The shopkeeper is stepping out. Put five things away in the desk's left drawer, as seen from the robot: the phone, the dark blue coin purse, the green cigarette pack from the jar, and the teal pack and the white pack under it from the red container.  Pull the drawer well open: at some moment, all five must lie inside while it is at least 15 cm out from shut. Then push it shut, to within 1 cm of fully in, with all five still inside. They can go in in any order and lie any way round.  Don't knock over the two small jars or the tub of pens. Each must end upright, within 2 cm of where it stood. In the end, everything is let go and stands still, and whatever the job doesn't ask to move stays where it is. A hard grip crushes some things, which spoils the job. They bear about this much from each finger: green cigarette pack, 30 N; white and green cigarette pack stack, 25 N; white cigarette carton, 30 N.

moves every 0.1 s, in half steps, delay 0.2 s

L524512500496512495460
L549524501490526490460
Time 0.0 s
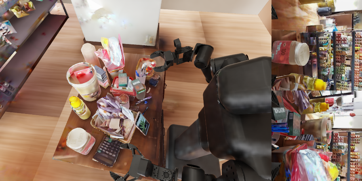C559 R515658400404523485484498599094e636685379 L470662268407526527528500596095e588693237

L580538491483540486460
L600548491480550480460
L608554484476552478475e568430354
L610556488476554478485e572410355
L609562482475554480494
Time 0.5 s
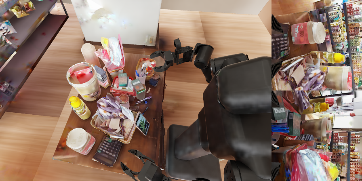C559 R515658400404523485484498599094e636685379 L488670270425540553559504580046e595687220

L611566489475554480500
L609572489473552486500
L607574495473552493500
L606584503472550502500
L603588507473548510500
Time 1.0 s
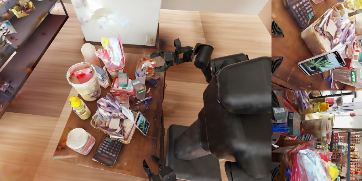C559 R515658400404523485484498599094e636685379 L518685269467563570593509536036e613661193

L600592515476544517500
L593594515477542525500
L574574514484532518500
L557554509490522510500
L526526504494510505500
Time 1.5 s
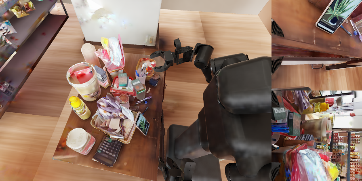C559 R515658400404523485484498599094e636685379 L539705272478573565595532496036e624644188

L513512502
hold
hold
hold
hold
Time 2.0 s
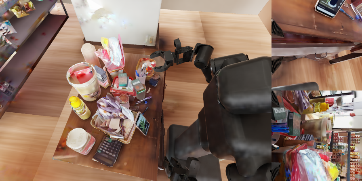C559 R515658400404523485484498599094e636685379 L542709273479574564594534491036e624641187

L495520504497498500500
L488540506492496501500
L487552508490496500500
L489554509490496500500
L496548505493498500500
L508540503
L530534497498500496500
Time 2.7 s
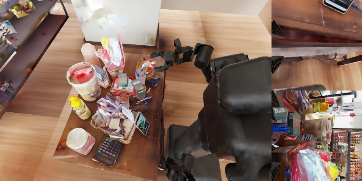C559 R515658400404523485484498599094e636685379 L540720274476578557594534491036e617644185

L547528492499500492500
L581522487498500482500e547472509
L599512482498500476500e558460512
L602504482496498475500
L598502484495498477500
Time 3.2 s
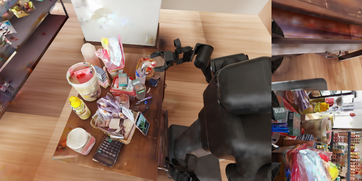C559 R515658400404523485484498599094e636685379 L550724273481580557595529491036e620641185

L598502484496500478500
L598500484498500476500
L582500485497500480500
L565500488496500485500
L535500493499500492500
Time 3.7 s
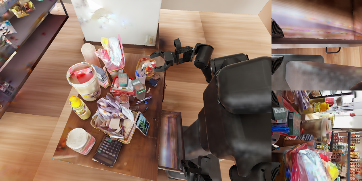C559 R515658400404523485484498599094e636685379 L575724269497584554599509491036e631628188

L515502496e511496508
Le510504507
hold
hold
hold
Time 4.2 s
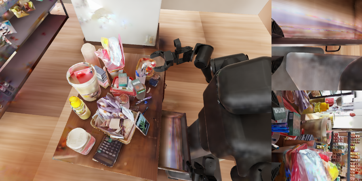C559 R515658400404523485484498599094e636685379 L579724269500584554599506490036e634624189

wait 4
L499474502517500497500
L496446502535502496500
L461434509535500493540
L428436517528498488540
L398444540515500489540
L385464543500500490533
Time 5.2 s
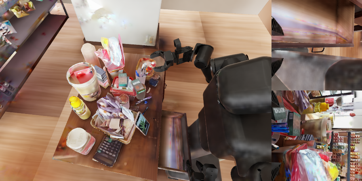C559 R515658400404523485484498599094e636685379 L574712272506568573600499492062e628626187

L382460555499502492521
L383460556499502492512
L388464553496494492505
L395466547493488493500
L410466546492476497500e362474504
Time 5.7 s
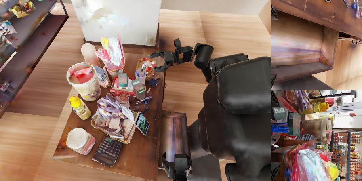C559 R515658400404523485484498599094e636685379 L546704284513567573599485496094e597640179

L415468543488466499500e418540525
L429460555490452500500
L427448568488440503500e426662592
L444442571489440509500e408620594
L450446563486434509500e402568582
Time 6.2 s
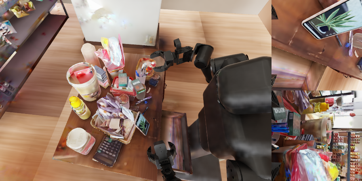C559 R515658400404523485484498599094e636685379 L529699293495573569594481527094e574646183

L457448560481422509500e397556589
L460448560478410506500e388560612
L461450554472398505500e353522619
L468454548468390499500e258354617
L482470532465400494500e234256634
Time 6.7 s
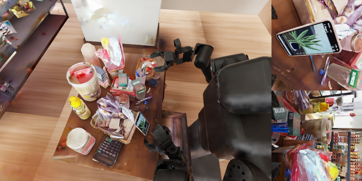C559 R515658400404523485484498599094e636685379 L516688308460571557573487567094e556658198

L487490498457406494500e241168669
L481520454450418494500e299196643
L467540412447428499500e356234611
L452546389448440504500e411284576
L450534398460456508500e456350545
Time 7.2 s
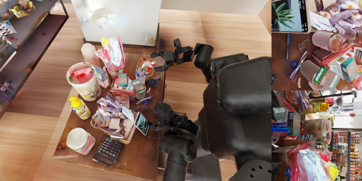C559 R515658400404523485484498599094e636685379 L520679326451574547552481583094e530644214

L469510443479482509500e486428517
L496502485495498504500
L504500498
L504500498
L502500497
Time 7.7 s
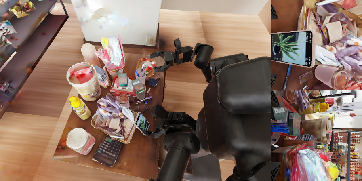C559 R515658400404523485484498599094e636685379 L513684313441578520532500595094e520620222

hold
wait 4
L488520506
L476540512498502499500
L465554514
L462554515e493496520
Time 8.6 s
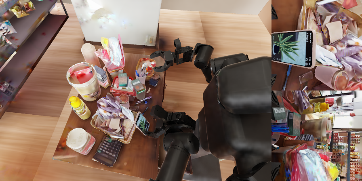C559 R515658400404523485484498599094e636685379 L511687314442579520532500595094e520621223

L467546511e492490521
L473534507
L482516504502500501470
L493506503502500501470
L497500500500500500473e497482508
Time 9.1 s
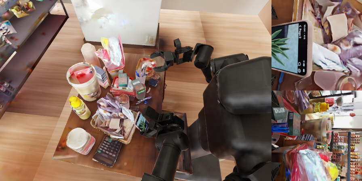C559 R515658400404523485484498599094e636685379 L505697316442579520533500595093e519622226

L498500499500500500486e496480509
L498500499499500502486
L497500500499500502486
hold
hold
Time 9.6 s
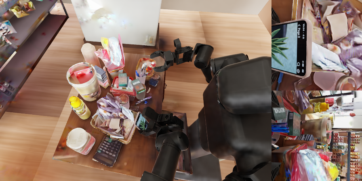C559 R515658400404523485484498599094e636685379 L505697316442579520533500595079e518620227

hold
hold
hold
L517482493
L537464487
L565464478487522488490
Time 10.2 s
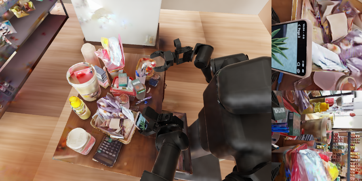C559 R515658400404523485484498599094e636685379 L505697316442579520533500595079e519618227

L580472471475540477490e517412473
L571478470471548475490e518404481
L564488469469552475490
L558496468464552474490
L558498470465552473490
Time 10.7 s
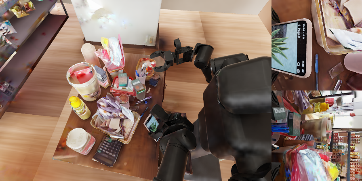C559 R515658400404523485484498599094e636685379 L525693308467593516563510577079e521604225

L558502470465552473490
L559506469464552472490
L559516466463552473490e480498589
L558524463461552475490e480514599
L558550453459552478490
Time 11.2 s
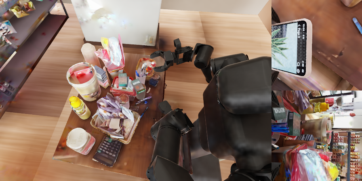C559 R515658400404523485484498599094e636685379 L541695299493600495591508540079e520595237

L552570444457552484490
L541594443463542490490
L530608448469534495490e493614579
L518618461480520498490e497636542
L521624478488510496490
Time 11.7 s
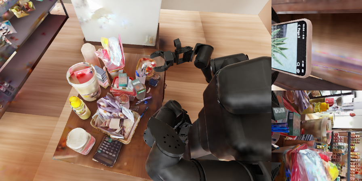C559 R515658400404523485484498599094e636685379 L552714286496592460600502494079e517610263

L511610491496504499490
L511592495e515608489
L507566497e514592478
L511550498
L506524502500498497514
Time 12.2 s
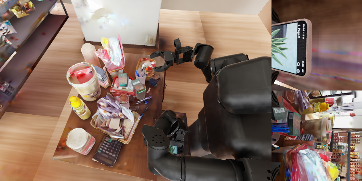C559 R515658400404523485484498599094e636685379 L553738283494590456599501488079e518634267

L502504501500500497511
L499498502500500500509e503512490
Le503512490
L506500499
hold
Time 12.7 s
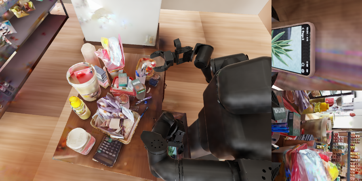C559 R515658400404523485484498599094e636685379 L554742283495590456599500489089e520642265

hold
hold
hold
hold
hold
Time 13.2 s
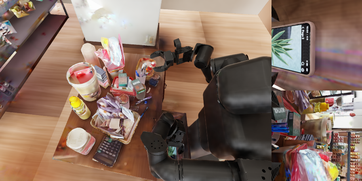C559 R515658400404523485484498599094e635685380 L554742283495590456599500489089e519642262

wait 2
R506474499501496498500 L500476497516500499500
R510450500504492495500 L498450496531500498500
R500444493515470486475 L496450495552500496460
R491456486522448476475e446414698 L502462497567500492460
R483470490525442471479e465370699 L510474493560500492460
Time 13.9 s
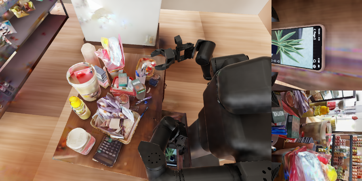C559 R516652397408529474472497596091e629680393 L553735282496597476599501489085e521641245

R483482493527444470491 L510480497549500493460e575502337
R483490483527442470500 L510484500539500494460e571482371
R482494480526442467500 L505484496534500497460
R478502482529444469500 L508484496532500496470
R478506479533442475500 L511484491532500496485
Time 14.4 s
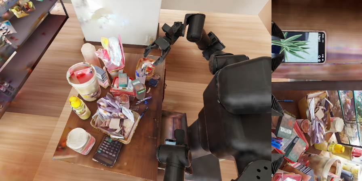C559 R513647392443560443425491566070e617646430 L554731281501598519599501489015e538639203

R481514479531448481500 L514480488532500496500
R480518483530454485500 L516478484532500496500
R478528482535452488500 L520464480538500498500
R478538479541448490500 L525454476541500498500
R477546471545446493500 L537444465540498499500
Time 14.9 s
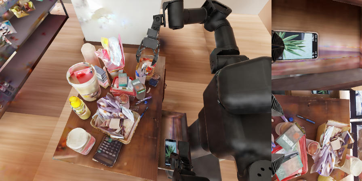C559 R508648385478580444403491525070e604606437 L555726280504589546599502488000e564630182

R472546467544444497500 L542438459536498504500
R472546463543444499500 L574452455527500507500
R472546463543444499500 L600468456516502512500
R478534469534456500500 L618484462509502511500
R484526478524468500500 L619492465505502511500e545420530
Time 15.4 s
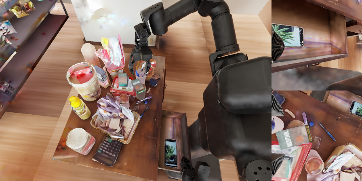C559 R501660377503598480406496467070e579580423 L570710272500569573598514487000e608612178

R491512491512484501500 L596498473501502506500e518440520
R498504496 L574500479502502501500
L537500490
L515502493
hold
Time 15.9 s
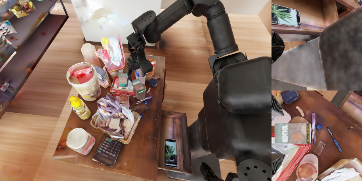C559 R499663374504599491411500454070e570577416 L590709266496566575597521486000e618598183

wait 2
R502530497
R506560495
R515582496500502497500
R514586498
R510570500
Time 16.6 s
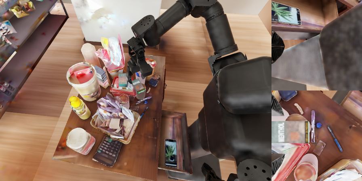C559 R499672373503599490411498454070e568579416 L590708266496566575597521486000e618598184

R507554500
R504528498501500498494
R506512499501500498494
R503502500501500498488
R502502501501502498488
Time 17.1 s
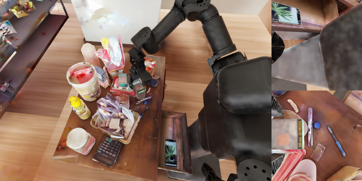C559 R500683373504599490411499455066e565583417 L590709266496566575597521486000e618598184

R500502500500502500488
R500500500500500500488
R503500500500500500488
R502500501500500500488
R502502501500500500488
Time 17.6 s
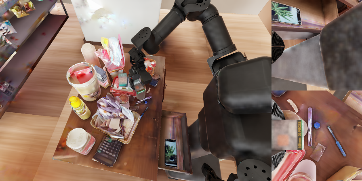C559 R500683373504599491411500455050e565583417 L590709266496566575597521486000e618598184

R502502501500500500489
R502502501500500500494
R501474491501500498494
R500448480501500498494
R519442442499516502504
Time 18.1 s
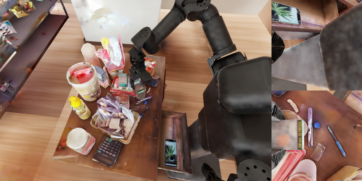C559 R500682373505599491411500455048e565582416 L590709266496566575597521486000e618598184

R550454413498530503500
R576476397497534500500
R579490397497536500500
R581506398500532500500
R579512397499528502500
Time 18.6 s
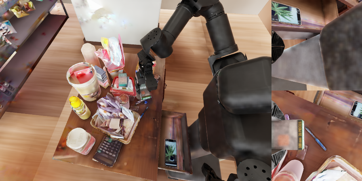C559 R511674355503599487402500478048e567575412 L590709266496566575597521486000e618598184

R578524398499520502500
R574532400498516499500
R571542401498512499500
R568548401500510500500
R570552403497508500500
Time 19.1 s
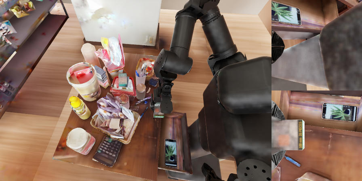C559 R531680330500599485400500502048e557571397 L590709266496566575597521486000e618598184

R567552403497508500500
R568558406498508499500
R566560405498508499500e440564408
R554580421498506499500e436598427
R549600432497504498500
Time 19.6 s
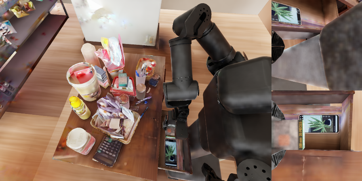C559 R548695306497599484401499511048e544578375 L590709266496566575597521486000e618598184

R530618462
R521626481
R512620494
R508612499e501628508
R506582499
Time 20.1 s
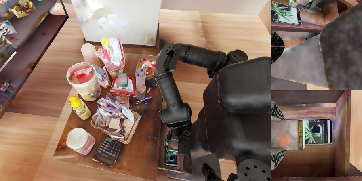C559 R555721295496598483401499513048e531612366 L590709266496566575597521486000e618598184

R502556501
R498524499500502500522e508548516
R498506499498502499522e509546521
R497496493498502499517
R495496494499502502507
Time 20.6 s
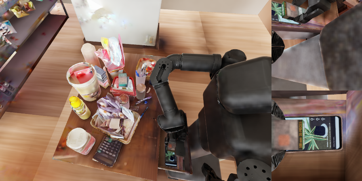C559 R556737296498599484401500514058e532632368 L590709266496566575597521486000e618598184

R496498495
R498498496
hold
hold
hold
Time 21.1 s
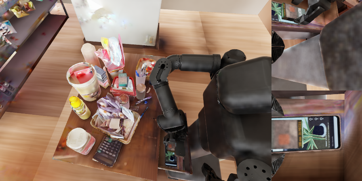C559 R556737295497598483401500514069e533633369 L590709266496566575597521486000e618598184

hold
R500470500
R500440500
R496398499
R496376499e494442523
R489364502e497430525
R488364503
R463376528500498503514
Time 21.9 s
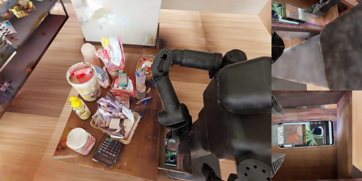C559 R557712296499599484401501515069e532620374 L590709266496566575597521486000e618598184

R445388549503496502514
R429406567503498502511
R421420576503498502505
R416426583
R417426581503500502500e533462561
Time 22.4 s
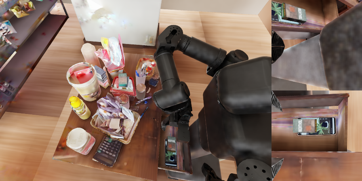C559 R544686310499599487401501512083e536603386 L590709266496566575597521486000e618598184

R424436571e529470548
R429440567505500504500
R441454561
R446460555502498501500
R450468560504498501500e536468538
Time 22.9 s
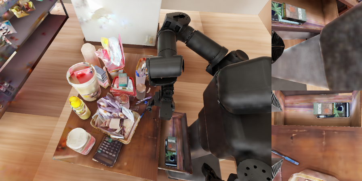C559 R526671328499599489401501512083e544597400 L590709266496566575597521486000e618598184

R448470561504498501500e542458538
R436474579506496502500
R424478596507496500500
R418488604508498499500
R411492606507500500500e533476519
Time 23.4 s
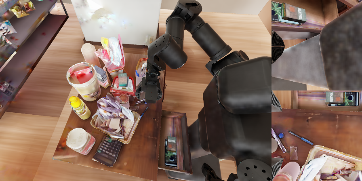C559 R512664343499600492400500508083e552589408 L590709266496566575597521486000e618598184

R411496606507500500500
R410494608507500500500
R411496606506498499500
R413496605506498499500
R433500583
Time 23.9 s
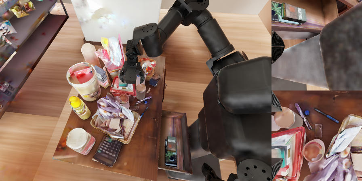C559 R487661370500600498400500504083e558586413 L590709266496566575597521486000e618598184

R452502559
R475502529
R491502513
hold
hold
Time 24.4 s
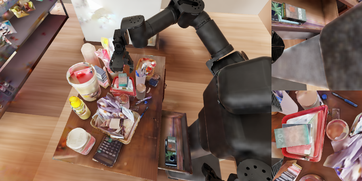C559 R477661383500600499400500504083e556588412 L590709266496566575597521486000e618598184

hold
R502530501
R504558501
R510580500502500497500
R509584501
R506568499
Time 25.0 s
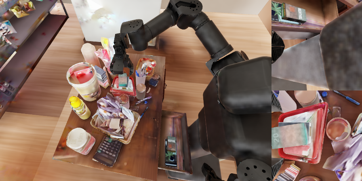C559 R477668383499600499400499504083e555590413 L590709266496566575597521486000e618598184

R504550501
R503538500
R503538500
R503524500500500500494
R501510498500500500494
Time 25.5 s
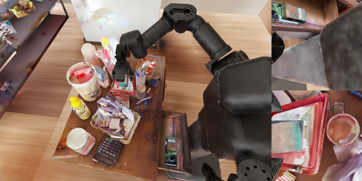C559 R477683383500600500400500504083e553596413 L590709266496566575597521486000e618598184

R500502500502500501488
R500500500502500501488
R500500500500500500488
R500500500500500500488
R500500500500500500488
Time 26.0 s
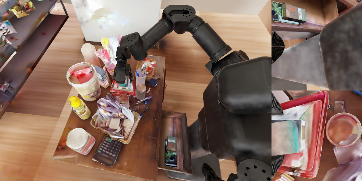C559 R478684383500600500400500504071e553597413 L590709266496566575597521486000e618598184

R500500500500500500488
R500500500500500500488
R501500498500500500488
R501502498500500500488
R501502498500500500488
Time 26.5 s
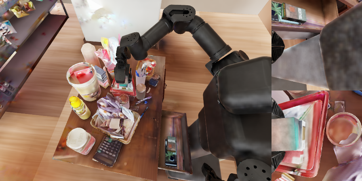C559 R477684383500600500400500504056e553597413 L590709266496566575597521486000e618598184

R502502501500500500494
R502502501500500500494
R500472493500500500494
R499442484500500500504
R528430461497498500500
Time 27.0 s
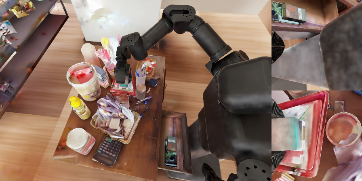C559 R478683382501600500400501504054e554596414 L590709266496566575597521486000e618598184

R560436440493496503500
R593462429492494501500
R604482427490494503500
R611494427490494500500
R611494427492494501500
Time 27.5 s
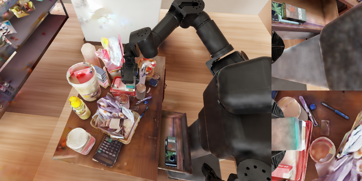C559 R492672370500600496400501502054e559590416 L590709266496566575597521486000e618598184

R610500429493494503500
R610508429494496501500
R605524430
R598532432502500501500
R586538439504502501500
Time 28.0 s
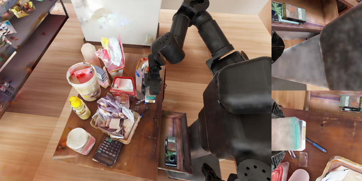C559 R523675351501599489400501501054e561591418 L590709266496566575597521486000e618598184

R571538445503504502500
R568548446504508501500e456470434
R571556445507510500500e456448417
R571570455513512499500
R578578453513512499500
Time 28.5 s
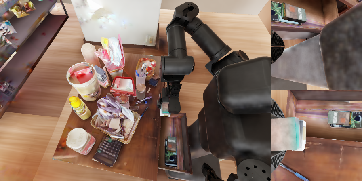C559 R542686337500600492400500505054e550594407 L590709266496566575597521486000e618598184

R567598462510510500500
R554614472507506497500
R537626487505504496500
R515632493
R504624501
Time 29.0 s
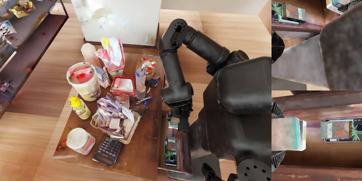C559 R558709326499600499401499513054e537598385 L590709266496566575597521486000e618598184

R503614502e494620501
R502584501e503600512
R506558502
R498526499500502500514
R497508500500502500511
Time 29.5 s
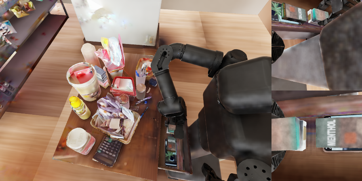C559 R560737326500600500401500514054e533624382 L590709266496566575597521486000e618598184

R494498498500500500509e505518513
R494498498e505518513
R494500495
R494500498
hold
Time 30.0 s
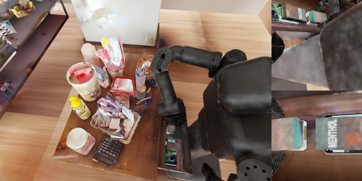C559 R560738326501600500401501514065e534628383 L590709266496566575597521486000e618598184

hold
hold
hold
hold
hold
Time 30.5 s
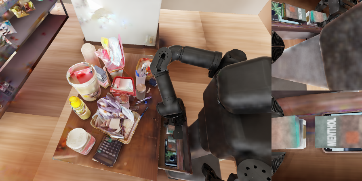C559 R559738326500600501401500514065e534626383 L590709266496566575597521486000e618598184

R498472499
R498444499
R497406498
R498384499e505426523
R483378510498492503500e513416534
R474382523499484504500
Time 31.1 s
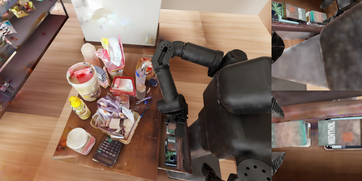C559 R560721327501600501401501515065e535618387 L590709266496566575597521486000e618598184

R447412553501470506500
R430444573503460507500
R438470569504466505500
R458482551503472502500e534500559
R471490543502476501500e539474552
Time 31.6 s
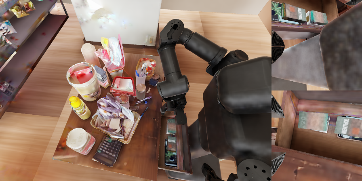C559 R548703339497600503400497491065e541606399 L590709266496566575597521486000e618598184

R477490545502476501500
R484492553503474500500
R484490560504472501500e568422546
R486488578506466502500e590412550
R485486593507460500500
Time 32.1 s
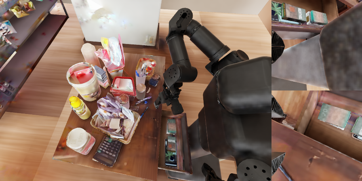C559 R539700350494600502405495468065e553600413 L590709266496566575597521486000e618598184

R499486608507458497500
R503484616507456497500
R508484619507456497500
R510482616506456499500
R508482616506456499500
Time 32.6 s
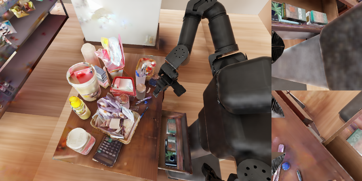C559 R536696372492600504426497432065e580584426 L590709266496566575597521486000e618598184

R502484620506454499500
R485500590504474501500e528504505
R470514555504492501500e495522511
R482514519
R494504505
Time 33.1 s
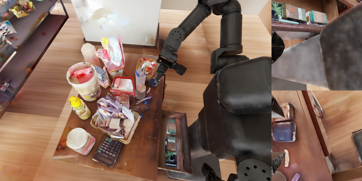C559 R535694397491599505454500411065e598582430 L590709266496566575597521486000e618598184

hold
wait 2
R496528502
R488556506
R490568507
R490564507
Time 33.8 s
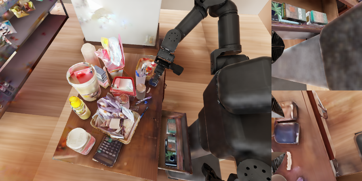C559 R532700399490599505455500411065e594587431 L590709266496566575597521486000e618598184

R494550498
R494538491
R496518492498500499494
R500506497498500499494
R501500498500500500488
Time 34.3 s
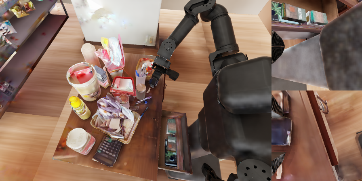C559 R530711399491599505454500411064e587593432 L590709266496566575597521486000e618598184

R501500498500500500488
R501500498500500500488
R503500500500500500488
R503500500500500500488
R500500500500500500488
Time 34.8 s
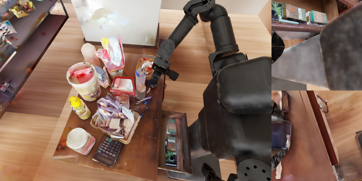C559 R530711399491599505454500411048e586593432 L590709266496566575597521486000e618598184

R500500500500500500488
R500500500500500500494
R513478492500500500494
R527458483500500500494
R531446451497512498504
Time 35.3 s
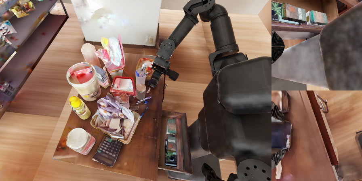C559 R531711399491599505454500411046e587593432 L590709266496566575597521486000e618598184

R529446425494524495500
R519462398490536493500
R509478381489546492500
R512488371488548489500
R516490371488548489500
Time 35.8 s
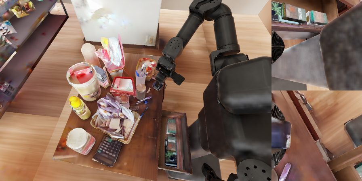C559 R537700379497600500431498428046e586592431 L590709266496566575597521486000e618598184

R519494381492544494500e397516458
R522496390495542496500
R527500404495536496500
R525500417498530499500
R525504431500528500500
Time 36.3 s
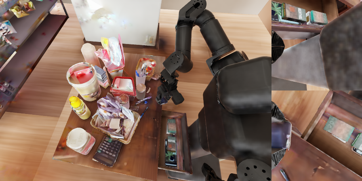C559 R542699352502600494407500464046e563596421 L590709266496566575597521486000e618598184

R521504436500524500500
R524506443500524500500e435524429
R525506444502526501500e444492423
R529514442506534502500
R538522436509538501500
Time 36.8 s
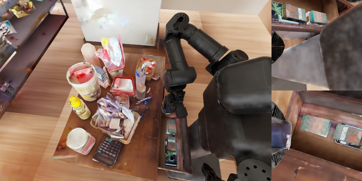C559 R550701338502600494401501486046e546606407 L590709266496566575597521486000e618598184

R536558447509534501500
R529590457509528501500
R523604482505516496500
R511600495
R503576502
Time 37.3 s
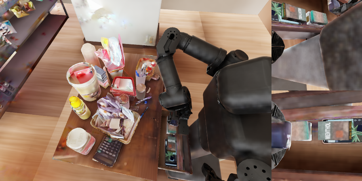C559 R558717324499600500401499514046e535610386 L590709266496566575597521486000e618598184

R506552499
R501524498500500500520e503540507
R501506498500500500520e505530511
R498498496500502500516
R497498498500500500506
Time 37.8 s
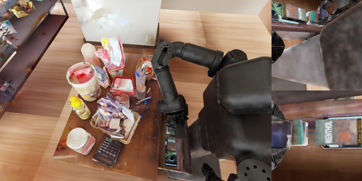C559 R559728325500600500401500514054e533621384 L590709266496566575597521486000e618598184

hold
hold
hold
hold
R498474499 L497530500493498507500
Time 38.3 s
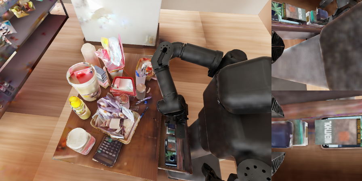C559 R559728325500600500401500514065e534620385 L590709266496566575597521486000e618600183

R500450500 L492560501486496517500
R496414499 L489584509482494522500
R495392504 L487596511480492525500
R475400529492494504529e529434565 L473574513486494517500e444576472
R461420554488488503529e550462605 L460546515493498510500e434564475
R465452556490488503523 L433518518497502510500
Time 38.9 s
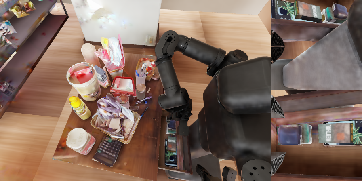C559 R558710326501600500401501513067e535610388 L587727265481575563593534487000e615610180

R472474542492490504510 L416504518502500511500
R491492523494496501500 L390496519503500517500
R500498507 L383496519502502521500e431536490
Re501484498 L381496518504500522500e417532492
Re501478496 L381496518504502522500
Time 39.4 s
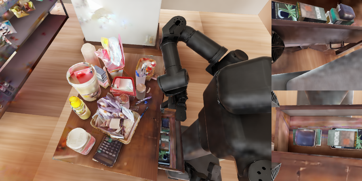C559 R552701336499600493400500506094e544607406 L566732269473574562589544487000e600622176

L387498517502502518500
L385498516502500518500
L410496512502500514500
L435496508500502510500
L457498506
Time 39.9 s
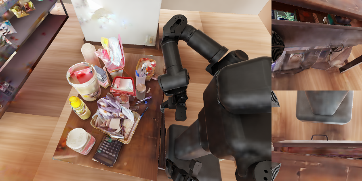C559 R552701336499600493400500506094e545605406 L540731273463568563582556488000e582628176

L459498505
Re499486494 L470498503
Re499488494 L484498501
L496500499
hold
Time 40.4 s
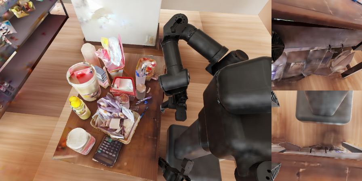C559 R552701336499600493400500506094e545604406 L534731274462567564581557488000e576629177

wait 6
L522494496
L547492492
L577484486501498496540
L587474481501500496540
L572472483502498497540
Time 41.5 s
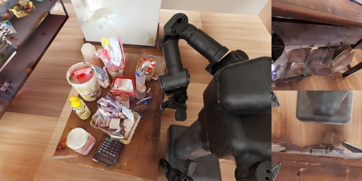C559 R552701336499600493400500506094e545604406 L538730273461567563580559487003e583628176

L553476484502498497540e566464503
L530486492500500497540e528478503
L516496499500500497540
L505498504500500500533
L505500504500500500521
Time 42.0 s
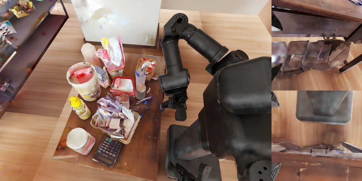C559 R552701336499600493400500506094e545604406 L551725269462567563581558488067e601622176

L506500505501502498511
L506498505
hold
hold
hold
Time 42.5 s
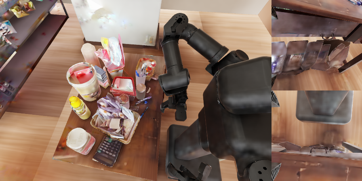C559 R552701336499600493400500506094e545604406 L551725269462567564581558488095e600622176

hold
hold
hold
hold
hold
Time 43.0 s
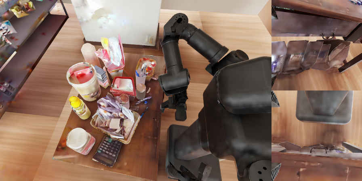C559 R552701336499600493400500506094e545604406 L551725269462567564581557488095e600622176

hold
hold
hold
hold
hold
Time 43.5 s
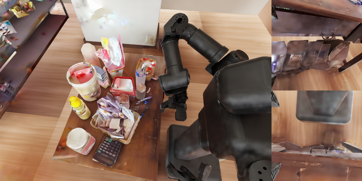C559 R552701336499600493400500506094e545604406 L551725269462567564581557488095e601622176

hold
hold
hold
hold
hold
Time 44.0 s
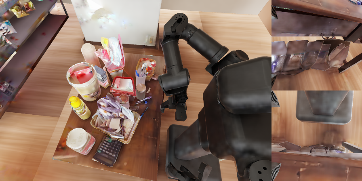C559 R552701336499600493400500506094e545604406 L551725269462567564581557488095e601622176

done
